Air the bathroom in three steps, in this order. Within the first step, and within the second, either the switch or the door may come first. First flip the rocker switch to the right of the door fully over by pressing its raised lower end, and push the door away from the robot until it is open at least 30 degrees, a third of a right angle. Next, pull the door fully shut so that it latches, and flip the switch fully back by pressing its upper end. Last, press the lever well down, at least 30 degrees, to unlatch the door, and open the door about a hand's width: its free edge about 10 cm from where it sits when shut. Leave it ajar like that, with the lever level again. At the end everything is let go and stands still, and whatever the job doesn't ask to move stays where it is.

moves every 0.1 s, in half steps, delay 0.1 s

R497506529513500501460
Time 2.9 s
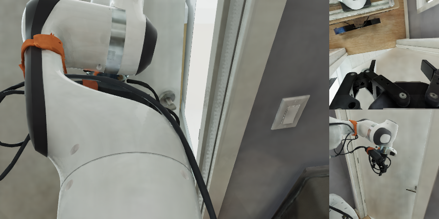C547 R462631349476595481403475497088e498574244

R494510559527502502460
R493516583538502502460
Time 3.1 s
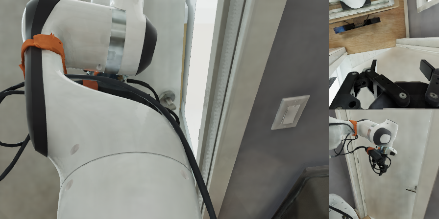C547 R461632354474596488404474497069e498574244

R493520592544502501460
R493522594546500500460
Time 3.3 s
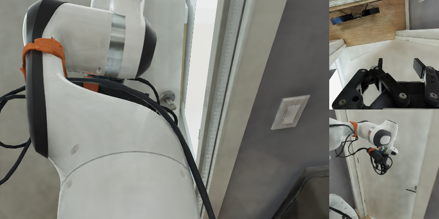C547 R460633361473596498404473495048e497574244

R495520593548500500460
R496520590549500499460
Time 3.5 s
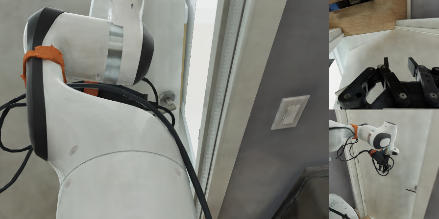C547 R459634367473596506404473494033e497574244

R498518590549500499467
R497516588547500498477
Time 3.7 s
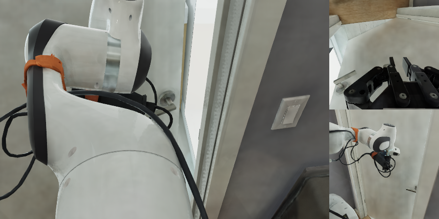C547 R459636376473594521404474491007e497574244

R497514586545500499487
R493514587542500498500
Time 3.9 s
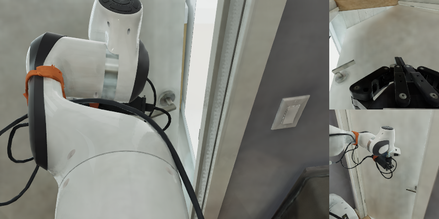C547 R458637383473591531404475489000e497574244

R487514590540498498500
R482514592536498498500
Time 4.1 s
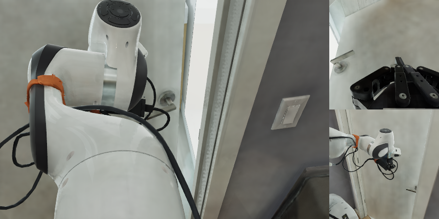C547 R458638390474588540404477487000e496574246

R477514596532498500500
R471512597529498501500
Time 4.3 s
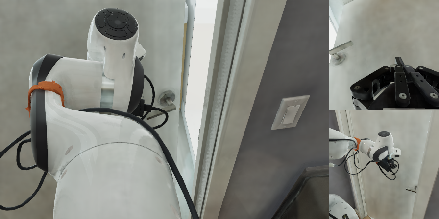C547 R457639396474584548403478486000e496572249

R468510600524498501500
R468508589518498501500
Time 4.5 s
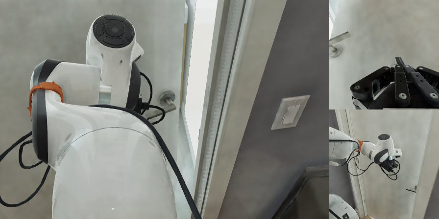C547 R455639401474582552403478485000e495571253

R467504583513498499500
R471496571508496499500
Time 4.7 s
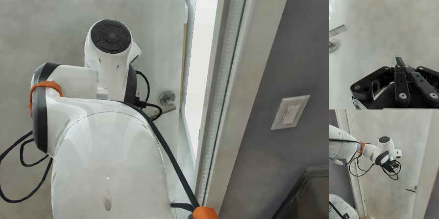C547 R453641407474580554403479485000e494569259

R473490561504496500500
R478488550
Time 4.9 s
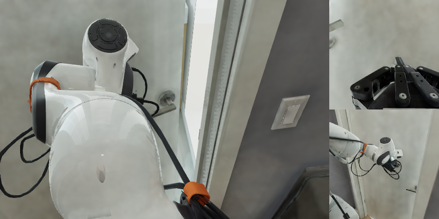C547 R452641410474580555403479485000e493569262

R481488543
R485490537504494500500
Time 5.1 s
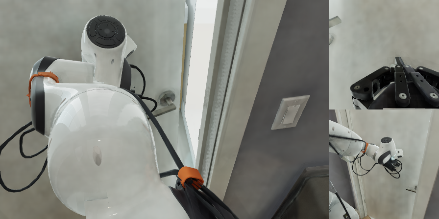C547 R451641412474580555403479485000e492568264

R486490534504492500500
R486490534504492500500
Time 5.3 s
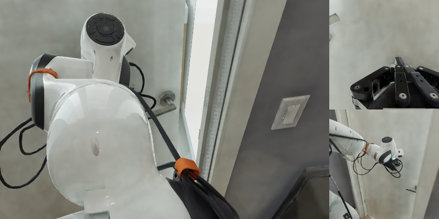C547 R450641414474580555403479484000e491568266

R488490533503492501500
R489490535503492501500
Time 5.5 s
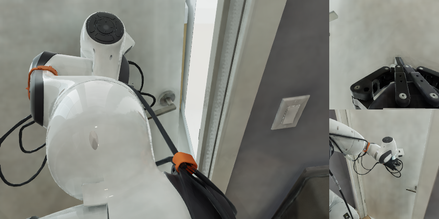C547 R449641415473579554404479482000e491568268

R488490538503492501500
R484490546503490501500
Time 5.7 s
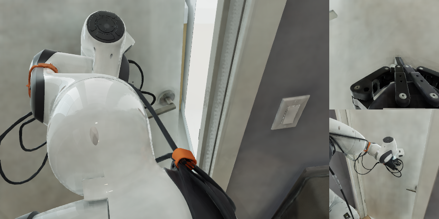C547 R449641416472579554404479482000e491568269

R481490553503488501500
R475490565502486499500
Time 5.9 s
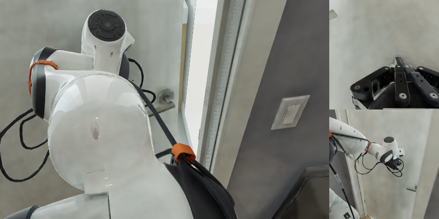C547 R448641418471579554404479479000e491568271

R469490576502484499500
R460490590502480499500
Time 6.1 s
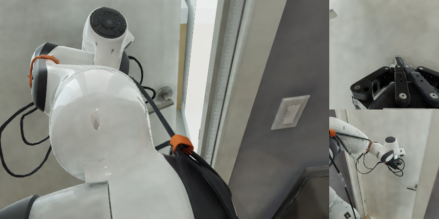C547 R447641420470579553405479477000e490568274

R452490602502478499500
R445490612502476499500
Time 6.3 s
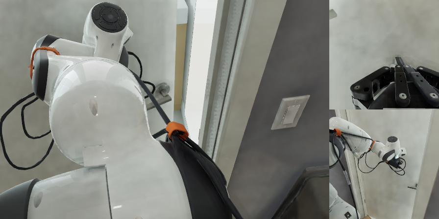C547 R445641425468579552406479473000e489568279

R439490614502476499500
R449490595503480501500
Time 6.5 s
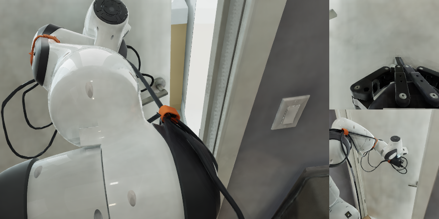C547 R442641430465579550407479468000e486568285

R452492587503482501500
R455492575503482501500
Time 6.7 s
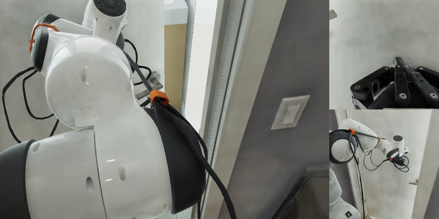C547 R439641436463579549409479465000e484569291

R461492564502482499500
R467490555500484500500
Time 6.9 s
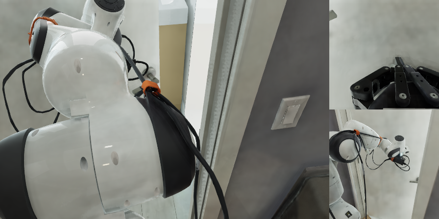C547 R436641441461579548410480461000e482570296

R476490540500488500500
R483490531500492500500
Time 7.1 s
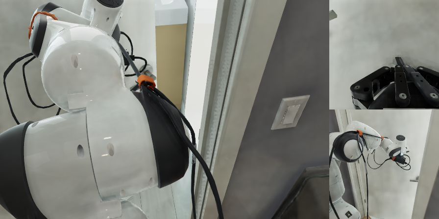C547 R435641443461579547411480460000e481571297

R487490525503494501500
R501478513503494501500
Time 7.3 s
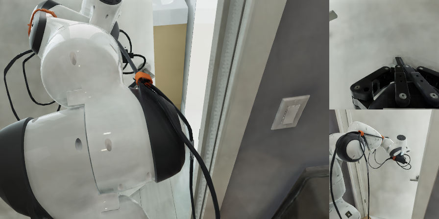C547 R434641444461579546411480459000e480571299

R514466503503494501500
R513468501
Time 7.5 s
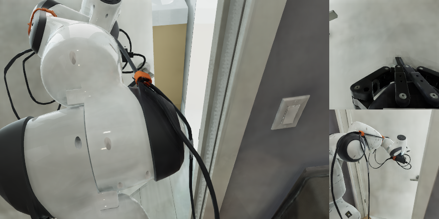C547 R434640444461579547411480459000e480571299

R510472498
R505480496
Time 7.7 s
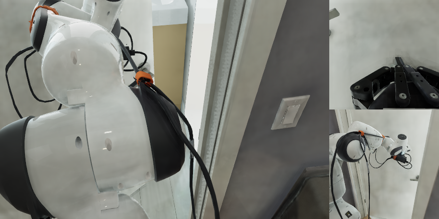C547 R436638445460579547411480459000e480571299

R502484495
R502486495
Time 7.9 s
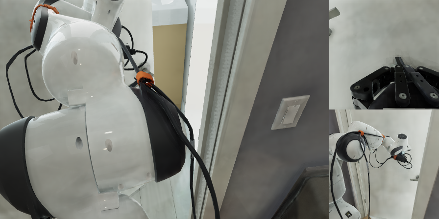C547 R436638445460579547411480458000e480571299

R502488495
R500490496
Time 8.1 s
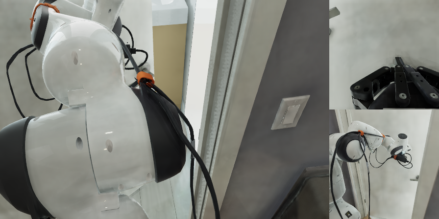C547 R436637444459579546412480457000e481571299

R501496497
hold
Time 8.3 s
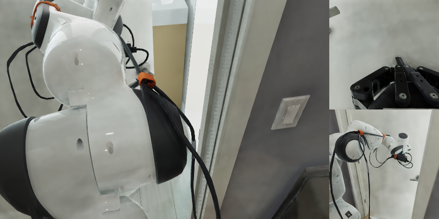C547 R436636444459579546412480456000e481571298

hold
hold
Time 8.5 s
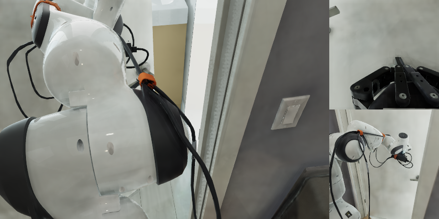C547 R436636444459579546412480456000e481571298

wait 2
R522502480497512503500
R544502460495522509500
R556502447494530511500
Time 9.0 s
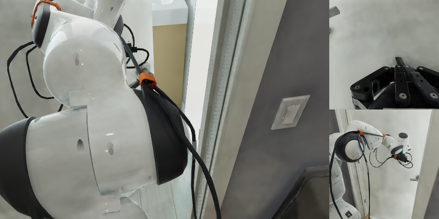C547 R437637443459579546412478459000e482571297

R567498431495536515500
R571496421495538515500
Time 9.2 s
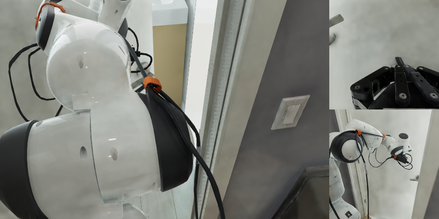C547 R443637439460578548409474468000e484569292

R568498420495538515500
R571498416495538513500
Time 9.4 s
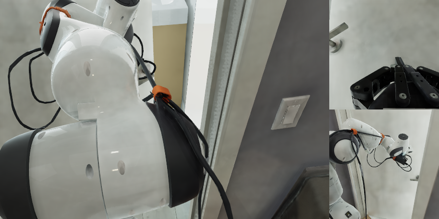C547 R446636436460577549408470474000e486569288

R576500417495540513500
R571500421496538510500
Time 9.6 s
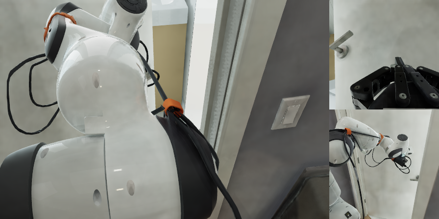C547 R453636430462577551408465484000e489568281

R573500420496540510500
R572500418496540510500
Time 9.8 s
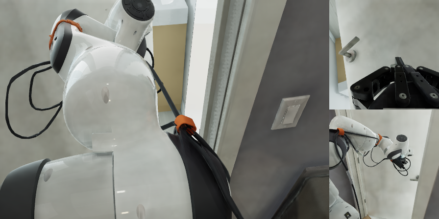C547 R457636426463577553408462491000e491568277

R567500422496538510500
R569498421496540510500
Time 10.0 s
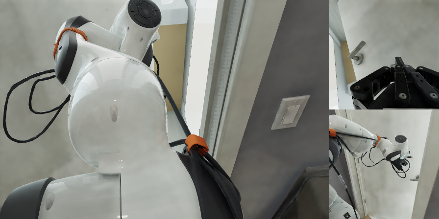C547 R463636420466577554409458501000e493568269

R571498421496540510500
R567498427497540508500
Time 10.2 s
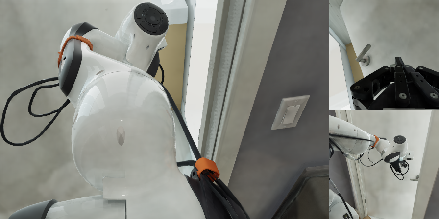C547 R467636417467577555411456508000e494568265

R568498424497540508500
R570498423498540510500
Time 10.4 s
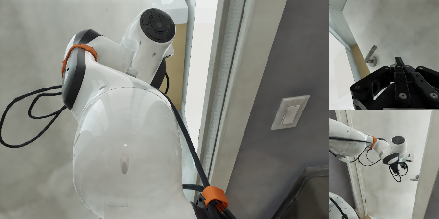C547 R471636412470577557413453516000e494569259

R567498427497538508500
R570500423495540509500
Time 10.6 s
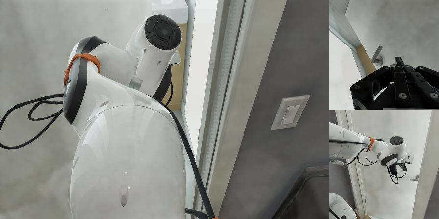C547 R478636407473576559417450526000e493571252

R571500421493540509500
R565500423493538509500
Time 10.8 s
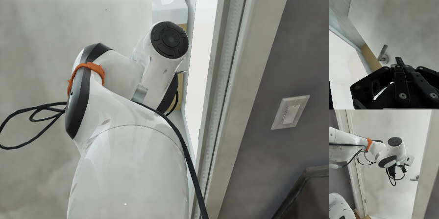C547 R481636403475576559420449532000e493572248

R569500421493540509500
R571500421493540509500
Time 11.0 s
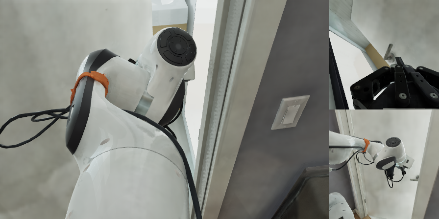C547 R487635397477577560427446541000e491575241

R568500424492538508500
R569502421490540508500
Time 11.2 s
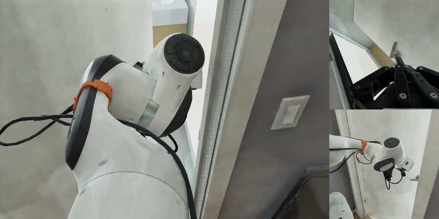C547 R491635394479577560431445546000e489577238

R571502421490540508500
R567502427490540508500
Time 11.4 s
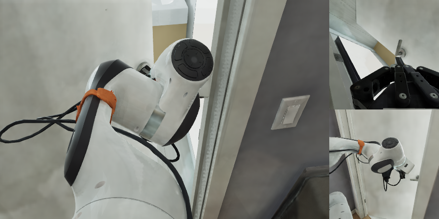C547 R497635388482578560438443555000e485580232

R571502425490540508500
R572502423490542508500
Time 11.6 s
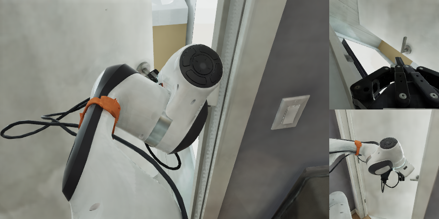C547 R501635384483578560443443559000e483582230

R570502428490540506500
R573502424490542506500
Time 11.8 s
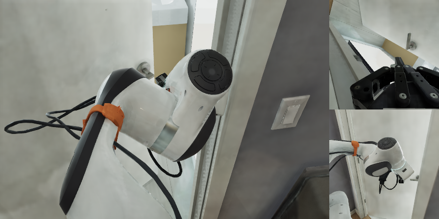C547 R505635380486579559450442565000e480584227

R574502424490542506500
R570504428490540506500
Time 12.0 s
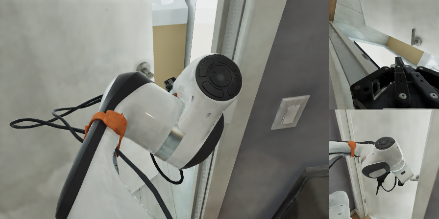C547 R511635374489581558459443571000e475587224

R574504428490540508500
R580506428490542508500
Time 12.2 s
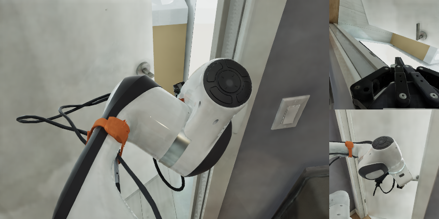C547 R515635370491581558465443574000e472588223

R582506431491542510500
R588508435493540509500
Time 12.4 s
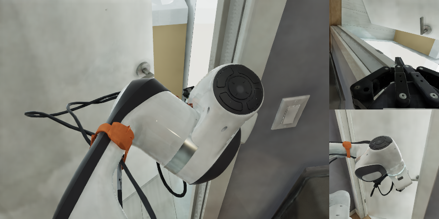C547 R520635366493582557473444578000e468590223

R593508442493540509500
R594510446495538509500
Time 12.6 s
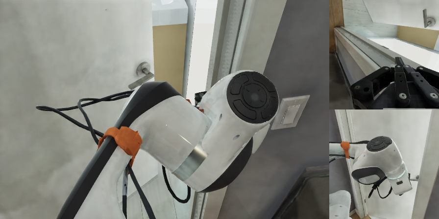C547 R526635362495582557481443580000e466591223

R598512455497536508500
R604514463499534507500
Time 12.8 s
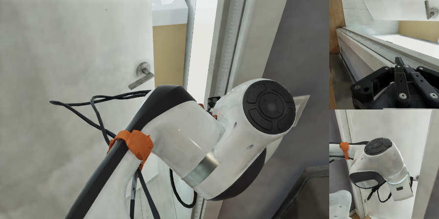C547 R534636358497582558490442581000e463591224

R605516471500532504500
R613516485503530503500
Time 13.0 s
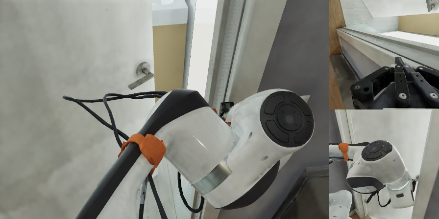C547 R540637355499581559497441581000e463590225

R618516498506526500500
R619518505506524500500
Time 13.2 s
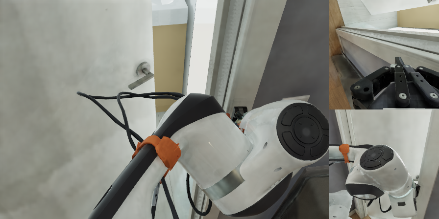C547 R545637355501580560501440580000e464589226

R620518513509520496500
R621518521511516495500
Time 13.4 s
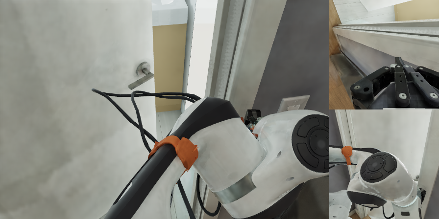C547 R552639355504578562505438578000e466586228

R617516527514514496500
R614516535514512496500
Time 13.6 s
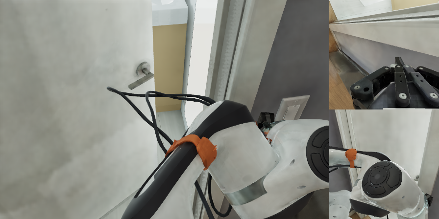C547 R561641356507575566508434575000e471583231

R614514539516512496500
R612514540516512496500
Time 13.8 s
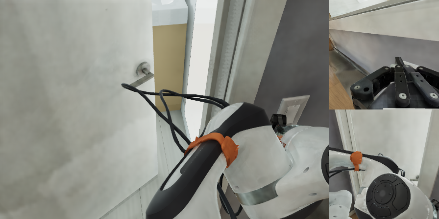C547 R568642358508572569509430571000e477580233

R610516545514512496500
R609516550514512496500
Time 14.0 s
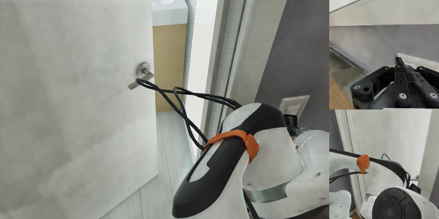C547 R573643360509569571510428569000e481579235

R607516553513510495500
R582512542508508494500
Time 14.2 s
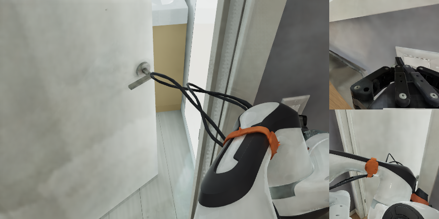C547 R579644363511566574512425565000e488577237

R562508539504506494500
R545504540500506496500e538480549
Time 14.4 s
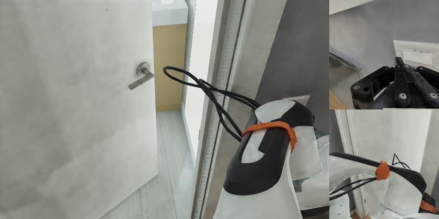C547 R584646366511565575512424564000e493576240

R530498546500506496500e529482549
R521496550500506494500
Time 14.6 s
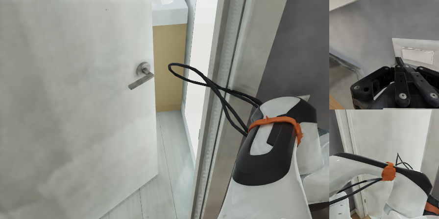C547 R584646369512564576513423563000e495575243

R518496542498506494500
R516496528498504494500
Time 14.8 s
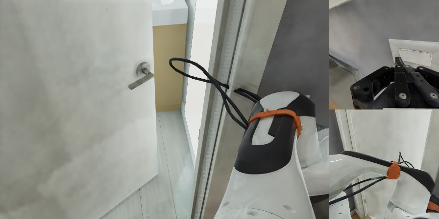C547 R584646371512564576512423563000e496574245

R518494516498504496500
R519492509500506496500
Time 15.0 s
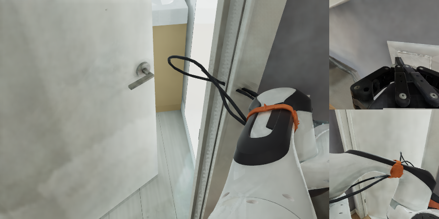C547 R584647372512565575512424564000e496574246

R518492508500506496500
R518492506500504496500
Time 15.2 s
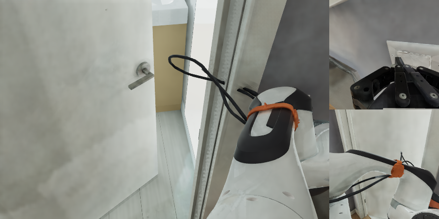C547 R585646372512564575512424563000e497574246

R516494506500504496500
R514496512
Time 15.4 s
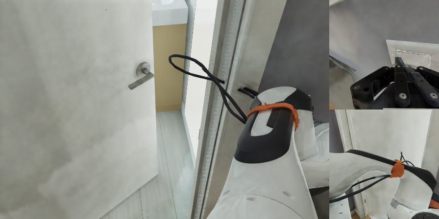C547 R585646373513564576512423563000e497573246

R509498516
R505500517
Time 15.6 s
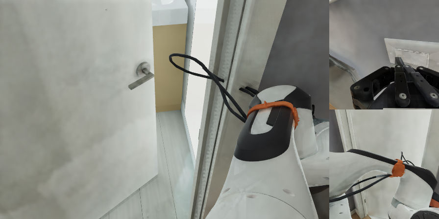C547 R586645373514564576512423563000e497573247

R502502516
R504502514
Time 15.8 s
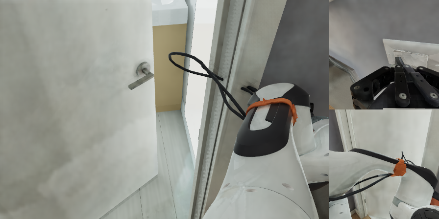C547 R586646375514564575512423563000e498573248

R504502514
R502500514
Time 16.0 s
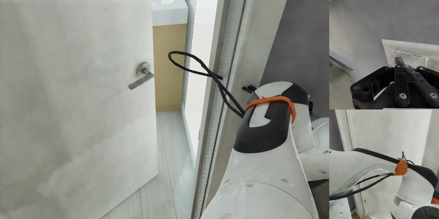C547 R586646375515564575512423563000e498573249

R499498518
R498498522
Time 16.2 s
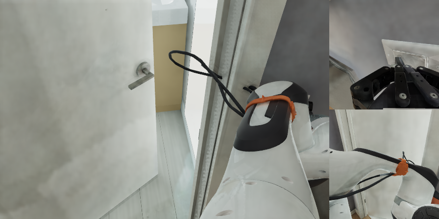C547 R586646375515564575512423563000e498573249

R497498525
R496496526
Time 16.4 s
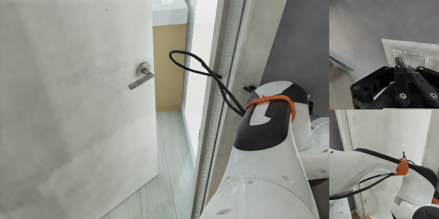C547 R586646376515564575513423563000e498573249

R496496526
R493494525
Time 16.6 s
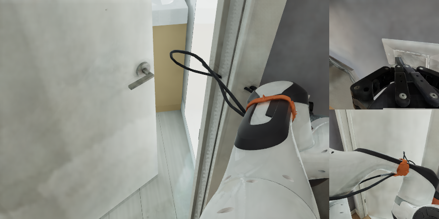C547 R587646376515564575513423563000e498572249

R493494525
R493494525
R493494525
R493494525
R493494525
R496494500
R501496476
R501474471
R500452468
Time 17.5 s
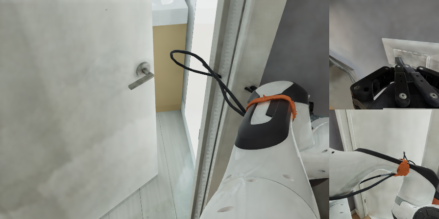C547 R587646375516564575513423563000e498573249

R493444477
R487444490
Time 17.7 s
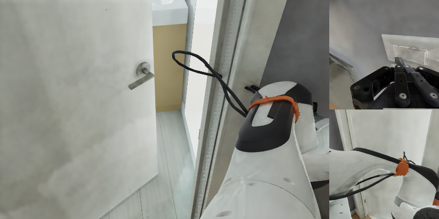C547 R588643373516564575511423563000e497573248

R482464499
R483482505
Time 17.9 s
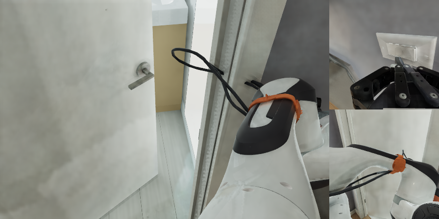C547 R588639374516563576511422562000e495573247

R484494504495500504500
R487498505495500504500
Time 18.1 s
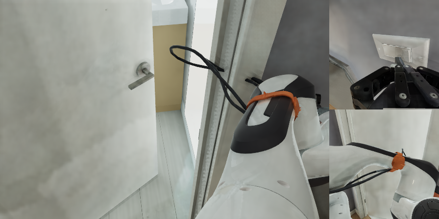C547 R587638375516563576511422562000e495573247

R490500506495500504500
R492502508495500504500
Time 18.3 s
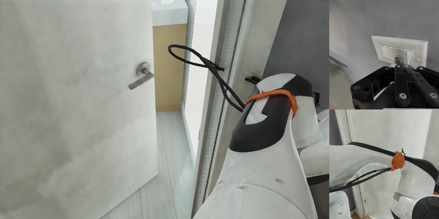C547 R587638375516563576511422562000e495573247

R492502512495500504500
R489500515
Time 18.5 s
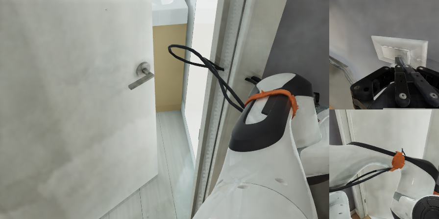C547 R587638375516563576511422562000e495573248

R489500520
R488500522
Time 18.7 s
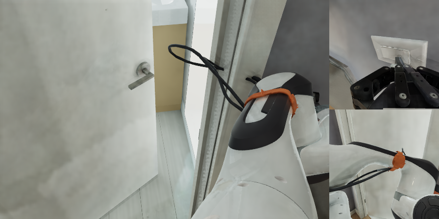C547 R587638376516563576511422562000e495573248

R487500521
R487500521
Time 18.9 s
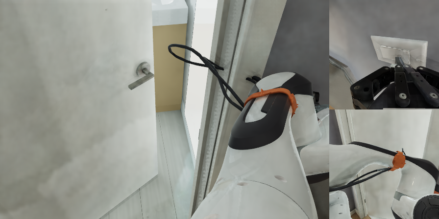C547 R587638376516563576511423562000e495573248

R487500521
R487500521
R487500521
R487500521
R487500521
R487500521
R474500494495500504500
R458500468493500505500
R447500446493498505500
R425500429491496504500
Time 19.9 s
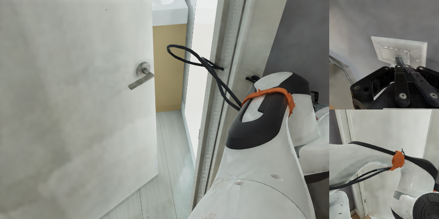C547 R585638374515565574511424564000e492573247

R409498421491496504500
R398496421491496504500
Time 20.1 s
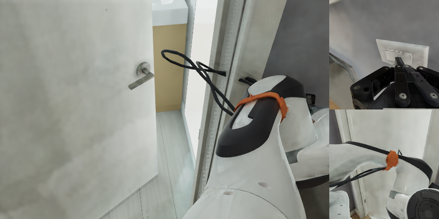C547 R582638371514566574510425565000e489574244

R388496428489494505500
R384500434486494504500
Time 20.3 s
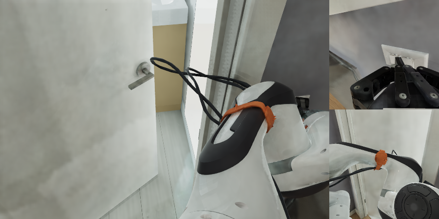C547 R573637366512568572509427568000e482577238

R386502439484494504500
R386504445484496502500
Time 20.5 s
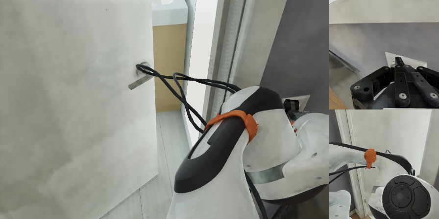C547 R568636364510570571508428569000e478579236

R386506450482496503500
R391508450481498501500
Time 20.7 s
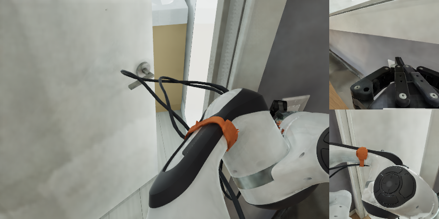C547 R558636362507573568507431572000e471582232

R391508450481498501500
R394510449480500500500
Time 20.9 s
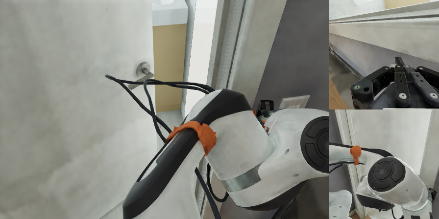C547 R552635361506574567506433574000e468584230

R397512450480500500500
R398514453480500500500
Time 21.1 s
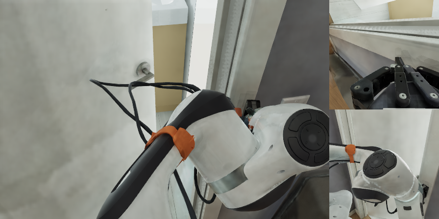C547 R543635359503577564504436577000e463589226

R400516457478500498500
R404520462478500498500
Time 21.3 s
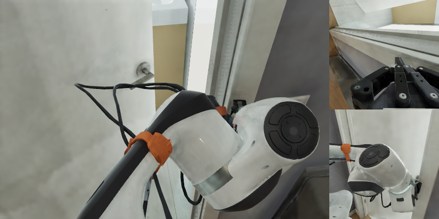C547 R535634358501579561502439579000e460592224

R408524476479498496540
R408530488479496496540
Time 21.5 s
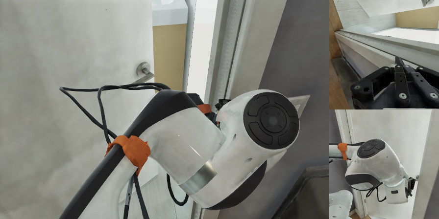C547 R530634358500581558500442581003e458594223

R411532500480496498540
R416538517481494497534
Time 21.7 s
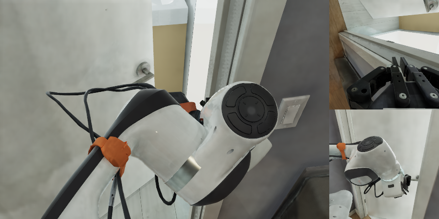C547 R523636359500583555497445583022e458595222

R424540531484492498524
R431542542484492498514
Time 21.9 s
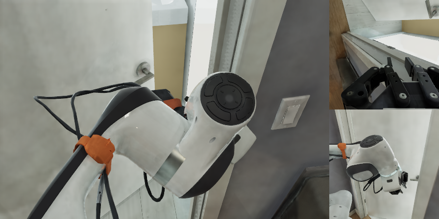C547 R517637361499585553493447585042e459595222

R444546558486492497505e520450544
R456546572488492496500e526436563
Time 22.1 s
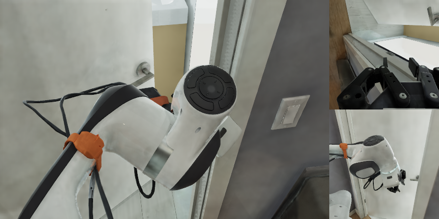C547 R511639364497586550489450586046e461593223

R466544579490492496500
R471544586490490498500
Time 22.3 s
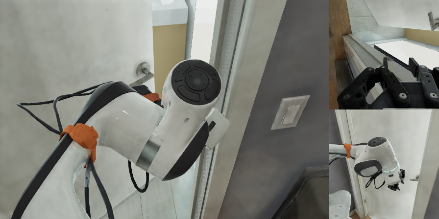C547 R507642369497587549486451586046e463589226

R472542590490488498500
R475542591490488498500
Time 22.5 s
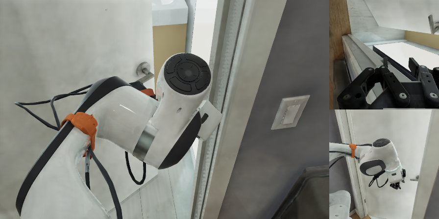C547 R505645375496588548483452586046e466584231

R474542593490486496500
R474542593491486495500
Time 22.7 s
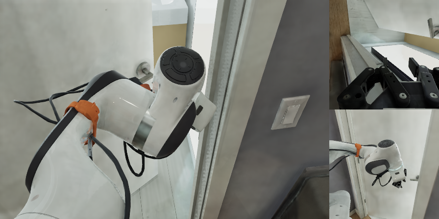C547 R502648383495589546479454586046e470578239

R474540593491486495500
R472540594492486497500
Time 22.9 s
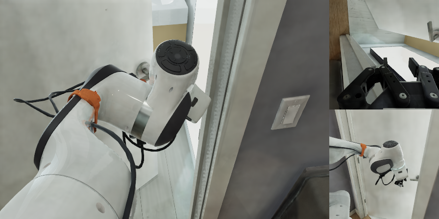C547 R500650388495589545476455586046e472575244

R472540594492484497500
R471540592494484496500
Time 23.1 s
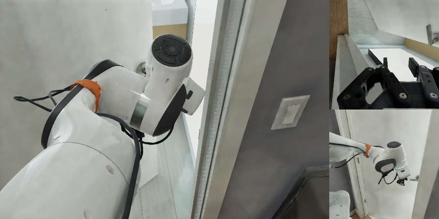C547 R497652394494590544472456586046e474572251

R472542594494484496500
R472542594493484494500
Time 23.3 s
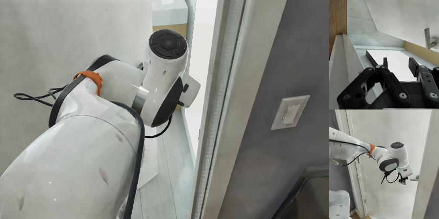C547 R494655402492590543468457584046e477570261

R473540591493484494500
R474540593493484494500
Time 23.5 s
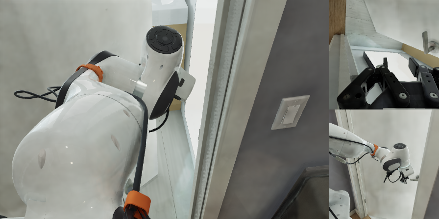C547 R492657407491590542465458584046e478569266

R475540595492484492500
R476540594492484492500
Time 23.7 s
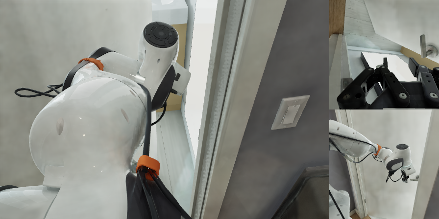C547 R489659413490591540461459583046e480568273

R475540595492484492500
R475540597493484494500
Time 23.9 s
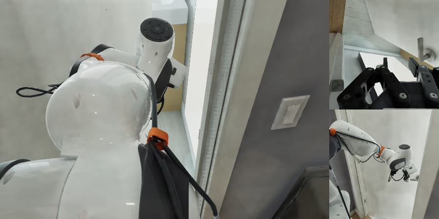C547 R486662419490592539457461581046e483568281

R476540594493486494500
R475540595493486494500
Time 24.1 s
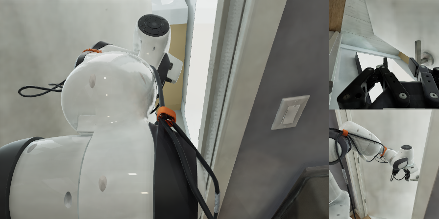C547 R483665427489592537451463579046e485569290

R475540597495488493500
R473538596495488493500
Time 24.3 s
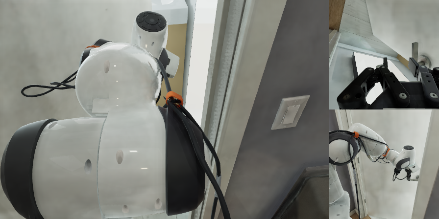C547 R482667432489593536448464578046e487570296

R472540594493490494500
R472542594494490496500
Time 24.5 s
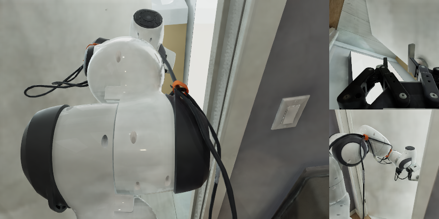C547 R478670440488593535444465575046e489573304

R473544591494490496500
R476552588492490497500
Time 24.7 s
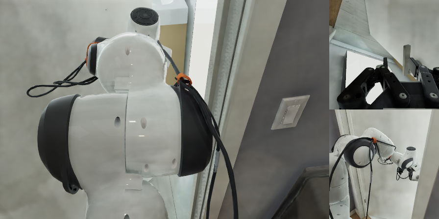C547 R476674446488593534441465573046e490576311

R478558583491492495500
R480560578491492495500
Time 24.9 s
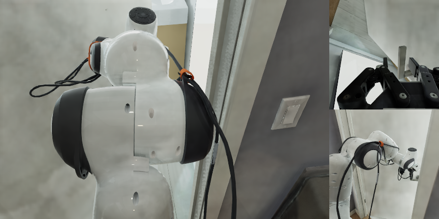C547 R474677450487593533439466572046e491579316

R487566564493496494500
R495564550494500496500
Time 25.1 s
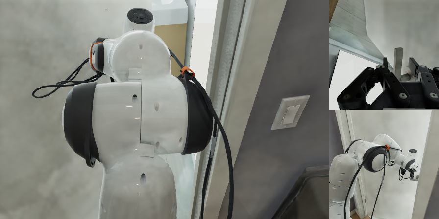C547 R471681455486594532437467570046e492583322

R504560535494504496500
R507550527496504495500
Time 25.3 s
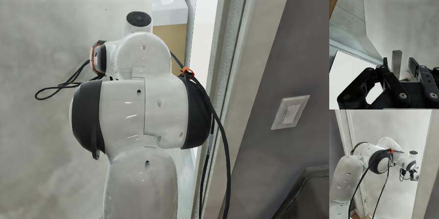C547 R470687458486594531436468570046e492586327

R509538522498506496500
R510528518500506496500
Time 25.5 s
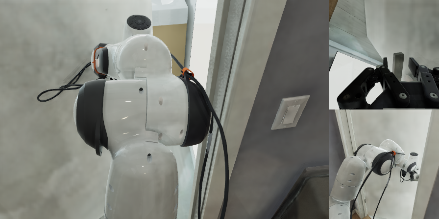C547 R470690459486594530436469570046e493588329

R511522515500506496500
R512518512500504496500
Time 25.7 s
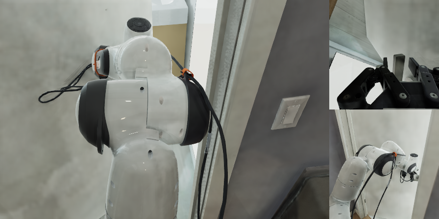C547 R469692460486594530436468570046e493589331

R511516511500504496500
R513516510500504496500
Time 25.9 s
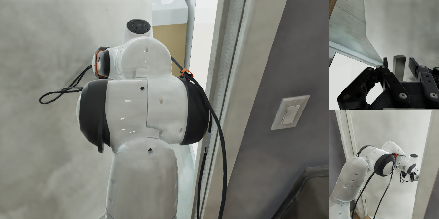C547 R469694461486594530436468570046e493590332

R513518510500506496500
R513516510500506496500
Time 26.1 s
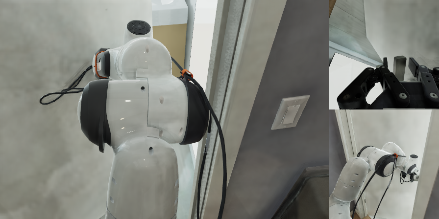C547 R469695461486594530436468570046e493591332

R512510508500506496500
R513504505500504496500
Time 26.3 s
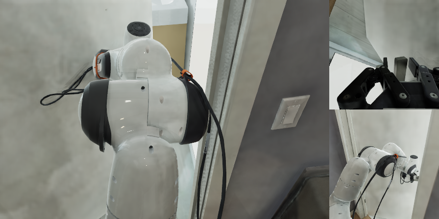C547 R469696462486594530436468570046e493592333

R513500505500504496500
R515498505500504496500
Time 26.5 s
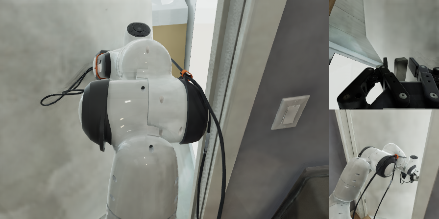C547 R469696462486594530436468570046e493592333

R512498502500504496500
R509500501
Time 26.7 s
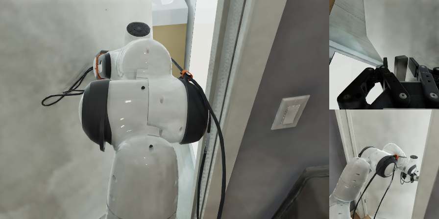C547 R470696462488594531437469571046e493592333

R504502498
hold
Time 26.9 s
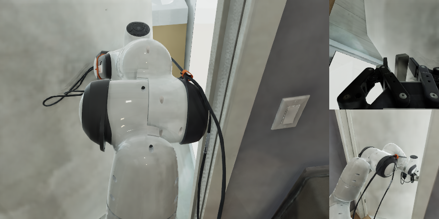C547 R471696462489595531437469571046e493592333

hold
hold
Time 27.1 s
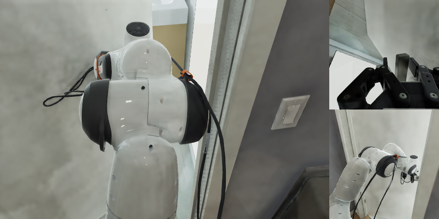C547 R471696462489595531437469571046e493592333

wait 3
R498502501498500501460
R494504502498498501460
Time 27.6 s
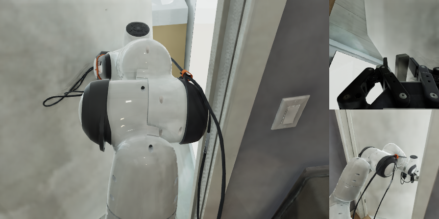C547 R471696462489595531437469571038e493592333

R495506504498498501460
R495506504498498501467
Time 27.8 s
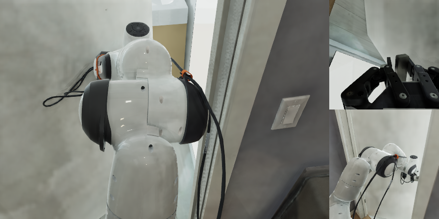C547 R470696463489595531437469571028e493592333

R503502492498502501472
R509498481498504501472
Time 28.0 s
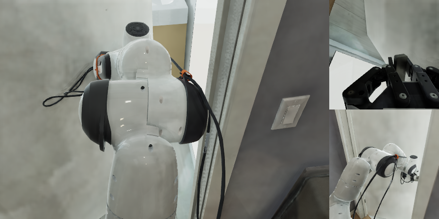C547 R470696463489595531437469571028e492592333

R520498466498506501472
R531498448498510501490
R543498426498514501490
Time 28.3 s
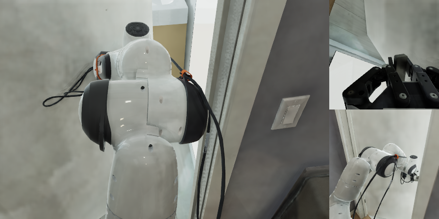C547 R471696462489594531437469571028e492591333

R554498406498518501490
R561498390498522501490
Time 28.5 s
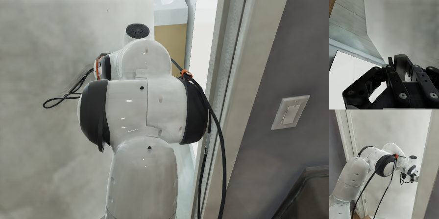C547 R473697459490594531439469573028e493589331

R563498381497522503490
R563498374497524503490
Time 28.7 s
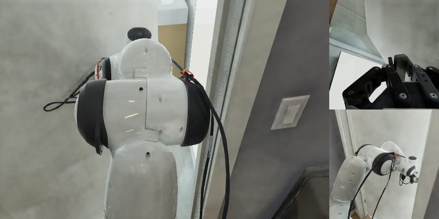C547 R476697454491594532441469575028e493586327

R562498373497524503490
R560508373498522501490
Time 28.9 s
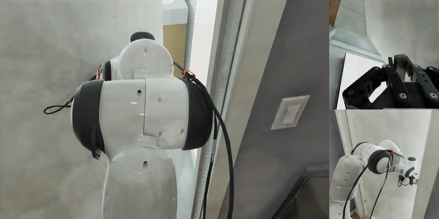C547 R479697447492594532445469578028e493583322

R558518374498518501490
R547520394498514501490
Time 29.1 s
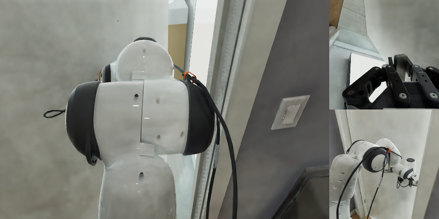C547 R483697439494594532448469580028e492579317

R545532399497510499490
R545542401497506499490
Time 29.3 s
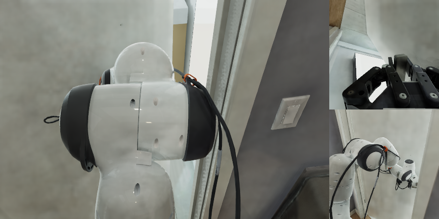C547 R485699434495594532449470581028e492577314

R548552402497504497490
R554560400495500498490
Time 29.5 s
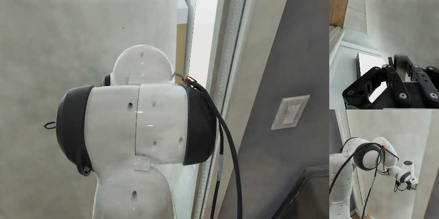C547 R487700431496594533450470581028e492577313

R558560396494500496490
R561560392492500497490
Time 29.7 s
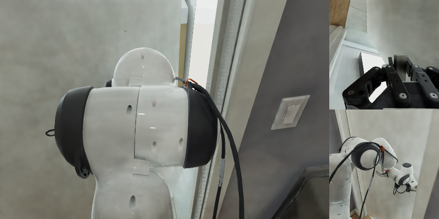C547 R490703426497595532449471581028e492576311

R563554387492504497490
R564550383492506497490
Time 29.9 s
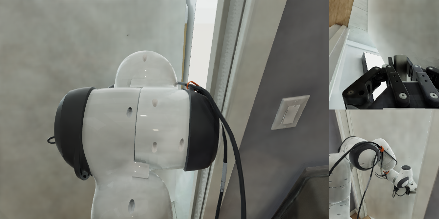C547 R492706421498595531449472581028e493575310

R560544380492508497490
R559540376492508497490
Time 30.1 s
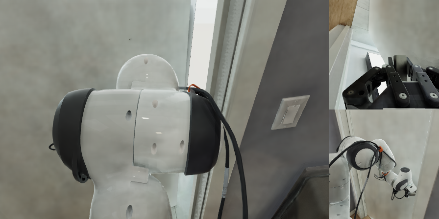C547 R496709414499595531450473582028e492574307

R558536374492510497490
R557534370492512497490
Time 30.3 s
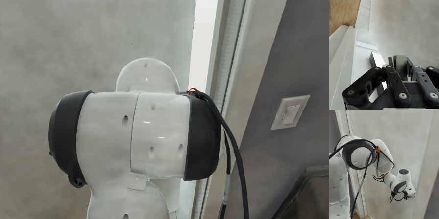C547 R498710408501595530451474583028e492573304

R555534371492512497490
R553534372492512497490
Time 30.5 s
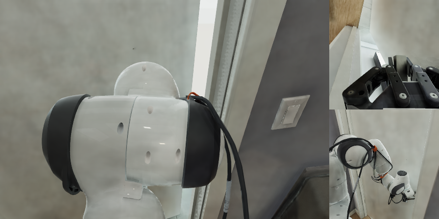C547 R499711403502596529452475584028e491572302

R551532377492512497490
R548530381493512499490
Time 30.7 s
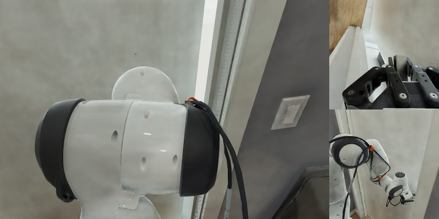C547 R501712396503596528454476586028e490571298

R546528388493514499490
R544528393493512499490
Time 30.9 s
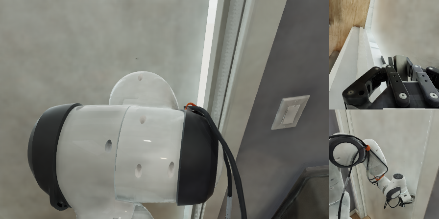C547 R502712391504596528456477587028e489570295

R541526401493512499490
R539524406493512499490
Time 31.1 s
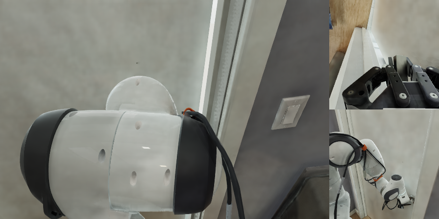C547 R503713387505596527457477587028e489569293

R536522414494512500490
R533522419494512500490
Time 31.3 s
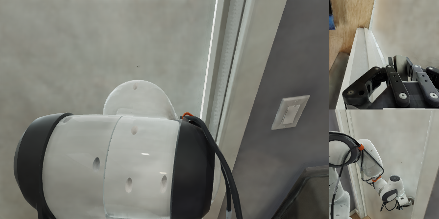C547 R504713384505596527459478588028e488569291

R532520426494510500490
R531520429496510500490
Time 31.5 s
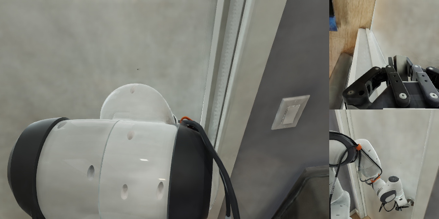C547 R504713382506596527460478589028e488569289

R529520434494510500490
R527518435494508500490
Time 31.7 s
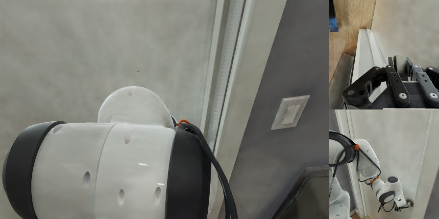C547 R504713379506596527461478589028e487569288

R522512439496510502490
R515508442497510503490
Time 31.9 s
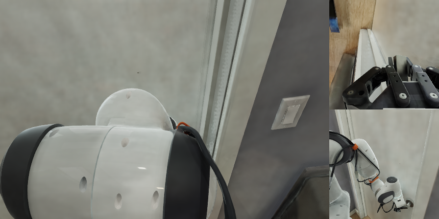C547 R504713378506596527462478590028e487568287

R504496446500514504490
R493484451502514506490
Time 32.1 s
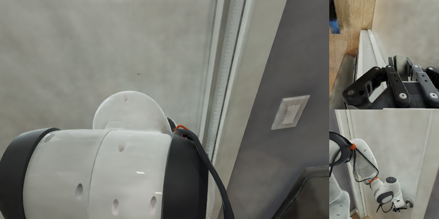C547 R503713377506596527465477591028e486568285

R484470457504518505490
R478456464507520506490
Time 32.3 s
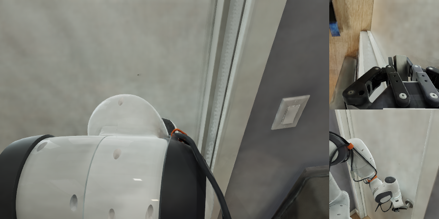C547 R502711376505596529470474592028e485568282

R476442469507522506490
R476430473507524506490
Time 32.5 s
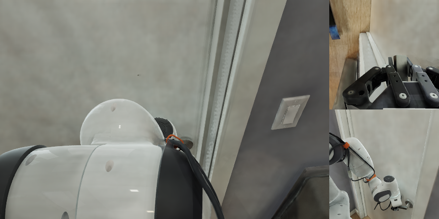C547 R500708376505596529475473593027e483568277

R482430473506522504490
R487432475505520502490
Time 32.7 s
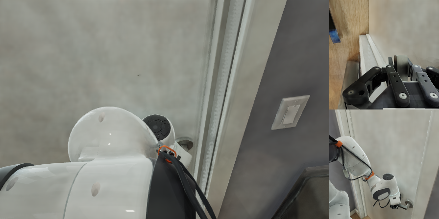C547 R499704376504595530479472594027e482568273

R494450476504514500490
R499466477504508498490
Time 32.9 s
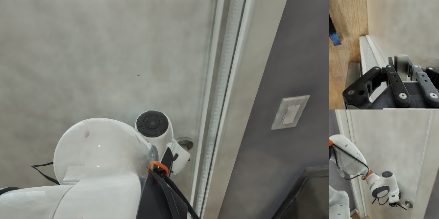C547 R498700376505595530483471594027e480568268

R500482478
R502490478
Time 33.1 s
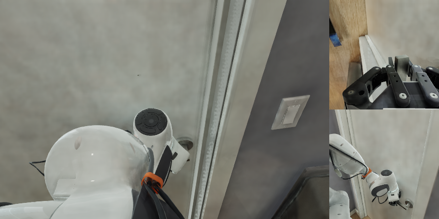C547 R498699376505595531485470594027e480568266

R501492476
R501492476
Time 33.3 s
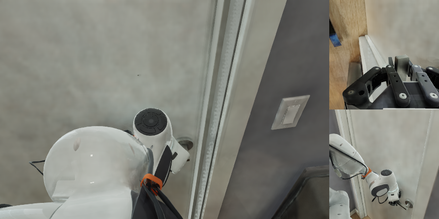C547 R498699376505595531485470594027e479569265

R501492476
R501494476
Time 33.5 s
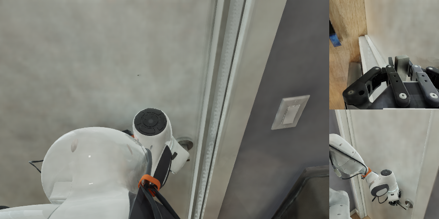C547 R498699376505595531485470594027e479569265

R501494476
R501496476
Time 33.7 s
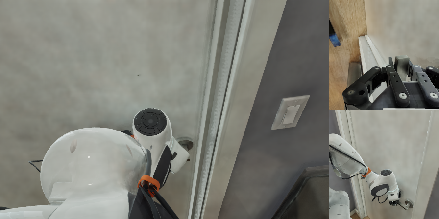C547 R498699376505595532485470594027e479569265

R500510485499496498490
R501526493500492496490
R507544491498488494490
R511562489497482493490
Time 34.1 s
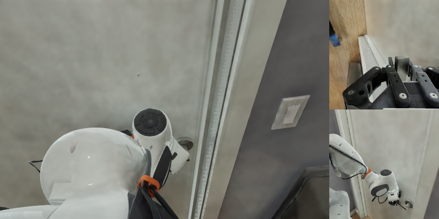C547 R498700376506595532483469594027e479568267

R519576488495478493490
R527584487492476492490
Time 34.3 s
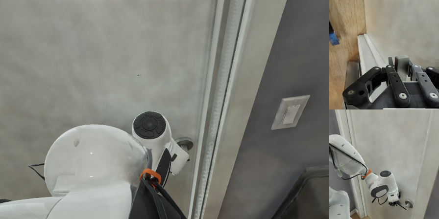C547 R498702376506594533480469593027e480568270

R535582485489476494490
R541578483486478493490
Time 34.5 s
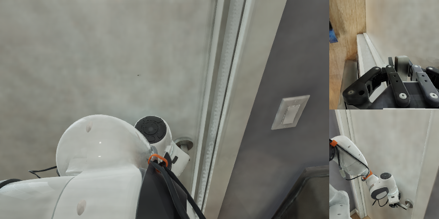C547 R499706376506594532475470592027e482568275

R544570482486482493490
R546564481487484495490
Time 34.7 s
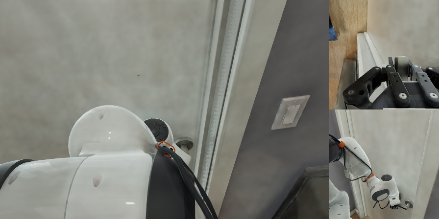C547 R500709377506595531471472592027e483568279

R548556480487486495490
R550552479487488495490
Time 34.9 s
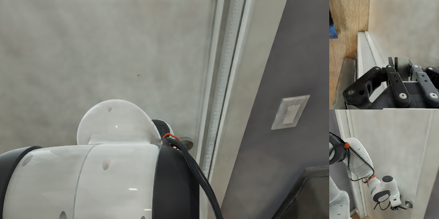C547 R501711377505595530469473591027e484568282

R550548479487490495490
R550546479490492496490
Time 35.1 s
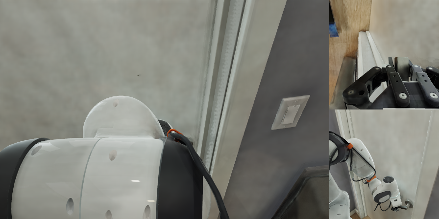C547 R501712377506596529466475591027e485568284

R551542481490492496490
R550538484490494498490
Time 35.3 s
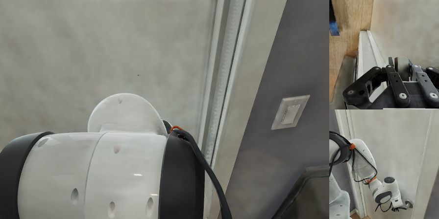C547 R502713377506596528465476590027e486568286

R546536492490494498490
R545532499492492497490
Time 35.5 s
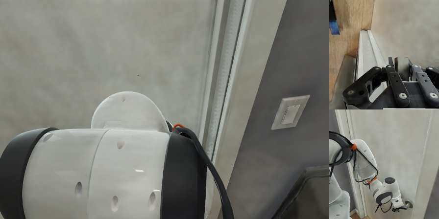C547 R503714377506596527464477590027e486568287

R539526516493492499490
R534522534496492500490
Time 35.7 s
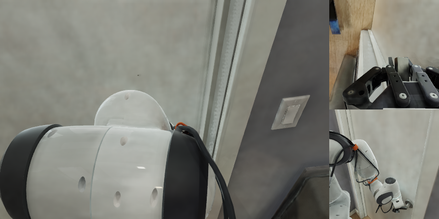C547 R503715377506596526463478590027e487569288

R522512554498492501490
R513506568499492503490
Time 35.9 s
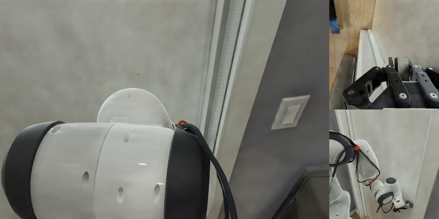C547 R503715380506596527462477590027e487569290

R499494576502494504490
R485482584505496507490
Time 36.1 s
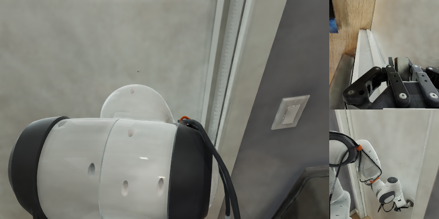C547 R502714384505596527461477589027e488569292

R476466584508500508490
R471456577508504508490
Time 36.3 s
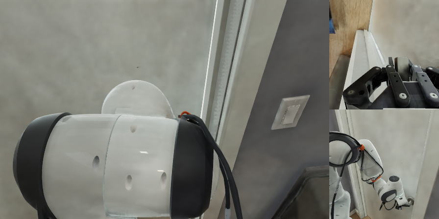C547 R500711390503596529463474589027e488569293

R473450561507506506490
R476446547505510507490
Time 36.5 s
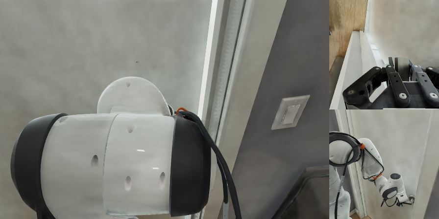C547 R498708394502595530465472589027e487569293

R482444529503514507490
R485440517503516507490
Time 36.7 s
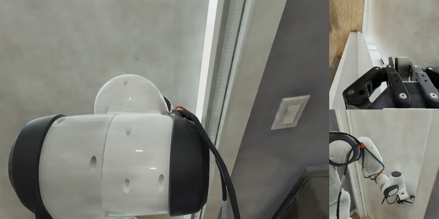C547 R497707395502595530467472590027e487569292

R490450513504512505490
R492460512505508502490
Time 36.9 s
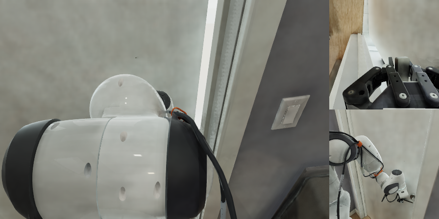C547 R496704395501596530470472591027e486569290

R495470513504506500490
R496476512504504500490
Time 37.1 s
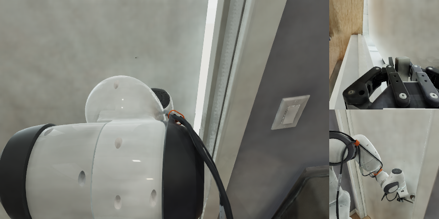C547 R496703395501596530471472591027e486569289

R496476512504504500490
R496478512504504500490
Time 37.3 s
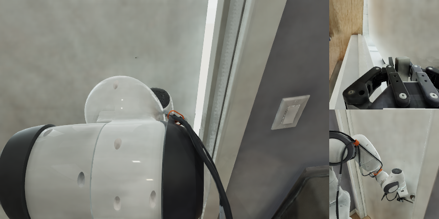C547 R496703395501596530471472592027e485569289

R496478512506502500490
R496480512
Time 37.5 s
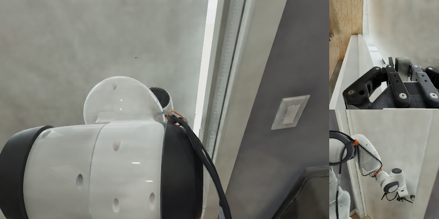C547 R496702396502595530472472592027e485569288

R498486510
R499492507
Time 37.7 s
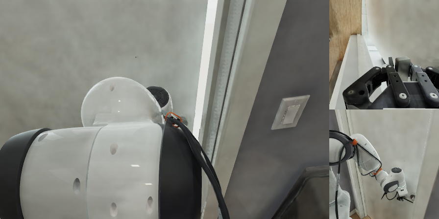C547 R496701396502595531474470592027e485568287

R498498505
R500498504
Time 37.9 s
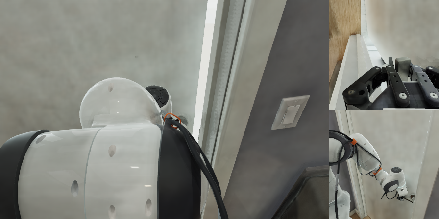C547 R496700396502595531474470592027e485568287

R500500504
R499496503502496499516
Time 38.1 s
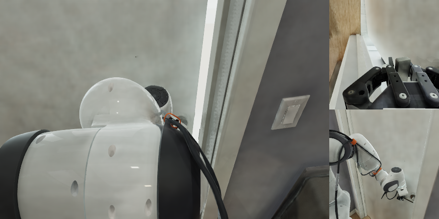C547 R496700397502595531474470592027e485568287

R499494503502496499516
R499484498500496500516
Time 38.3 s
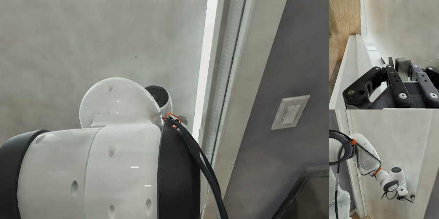C547 R496700397502594533473469591033e484568287

R502482488498498501509
R506468472
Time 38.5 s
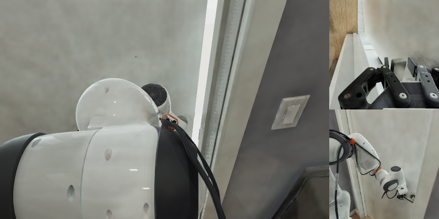C547 R495696399502594535471467590043e483568285

R505452461494500500500
R508432425492502501540
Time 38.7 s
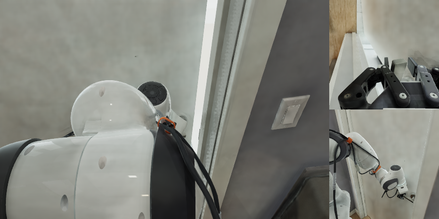C547 R495694398502594535471467590043e482568282

R511414396492502501540
R511436402494502502540
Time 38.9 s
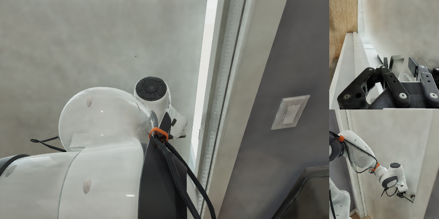C547 R495687396502594535471468590055e480568274

R514470414493502503532
R511508433493502503523
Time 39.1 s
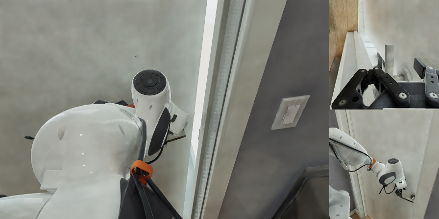C547 R495679391503593536470466589075e477569265

R512530450489502505513
R512540460487502505500
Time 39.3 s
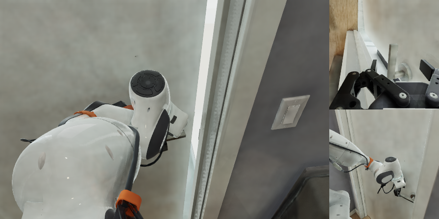C547 R495679389504593536470466589088e476570260

R510538468487502505500
R509532475492502506500
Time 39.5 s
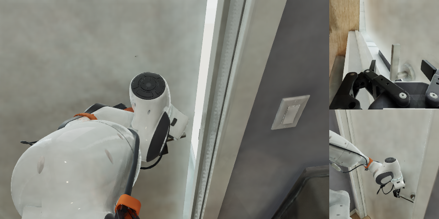C547 R496681386503594534471468590088e476570260

R505520485493502505500
R500512496
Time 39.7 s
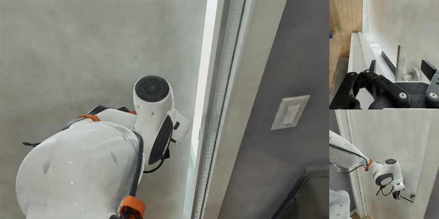C547 R497683385502595532472469591088e477570260

R498504501
R498500505
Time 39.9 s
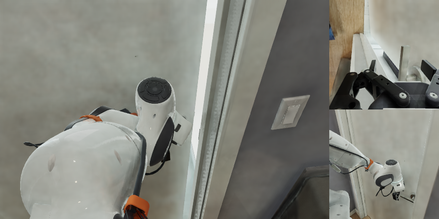C547 R497684384501595532472470591088e477570261

R498496505
R499496507
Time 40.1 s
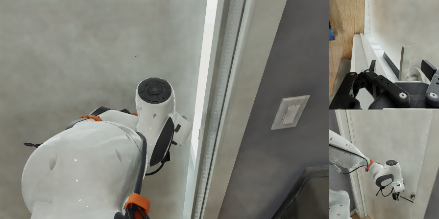C547 R497684384501595532472470591088e477570261

R499496507
R500496506
R500498504
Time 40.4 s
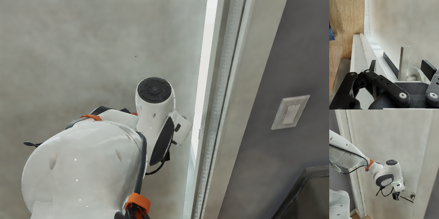C547 R497683385501595532472470591088e477570261

hold
hold
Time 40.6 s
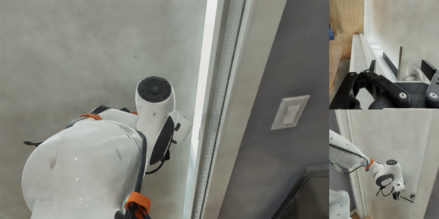C547 R497683385501595532472470591088e477569261

hold
hold
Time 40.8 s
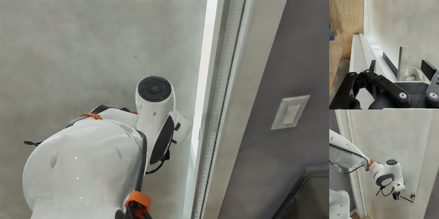C547 R497683385501595532472470591088e477569261

hold
hold
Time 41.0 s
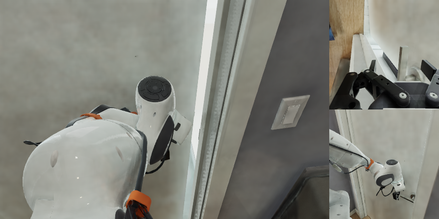C547 R497683385501595532472470591088e477569261

hold
hold
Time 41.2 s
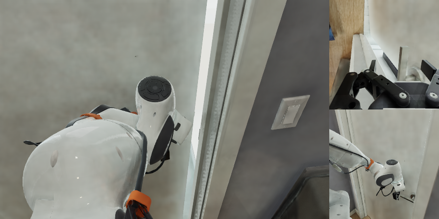C547 R497683385501595532472470591088e477569261

hold
hold
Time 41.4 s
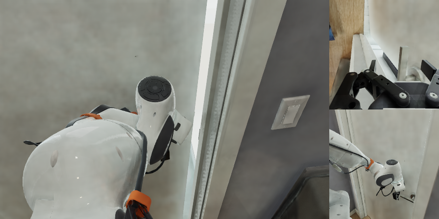C547 R497683385501595532472470591088e477569261

hold
hold
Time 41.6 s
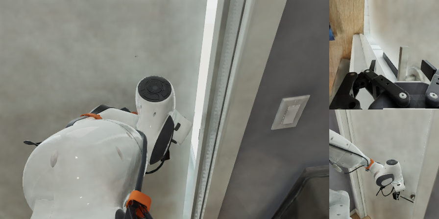C547 R497683385501595532472470591088e477569261

hold
hold
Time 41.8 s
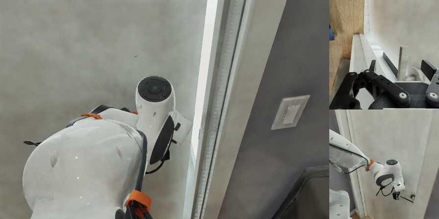C547 R497683385501595532472470591088e477569261

done
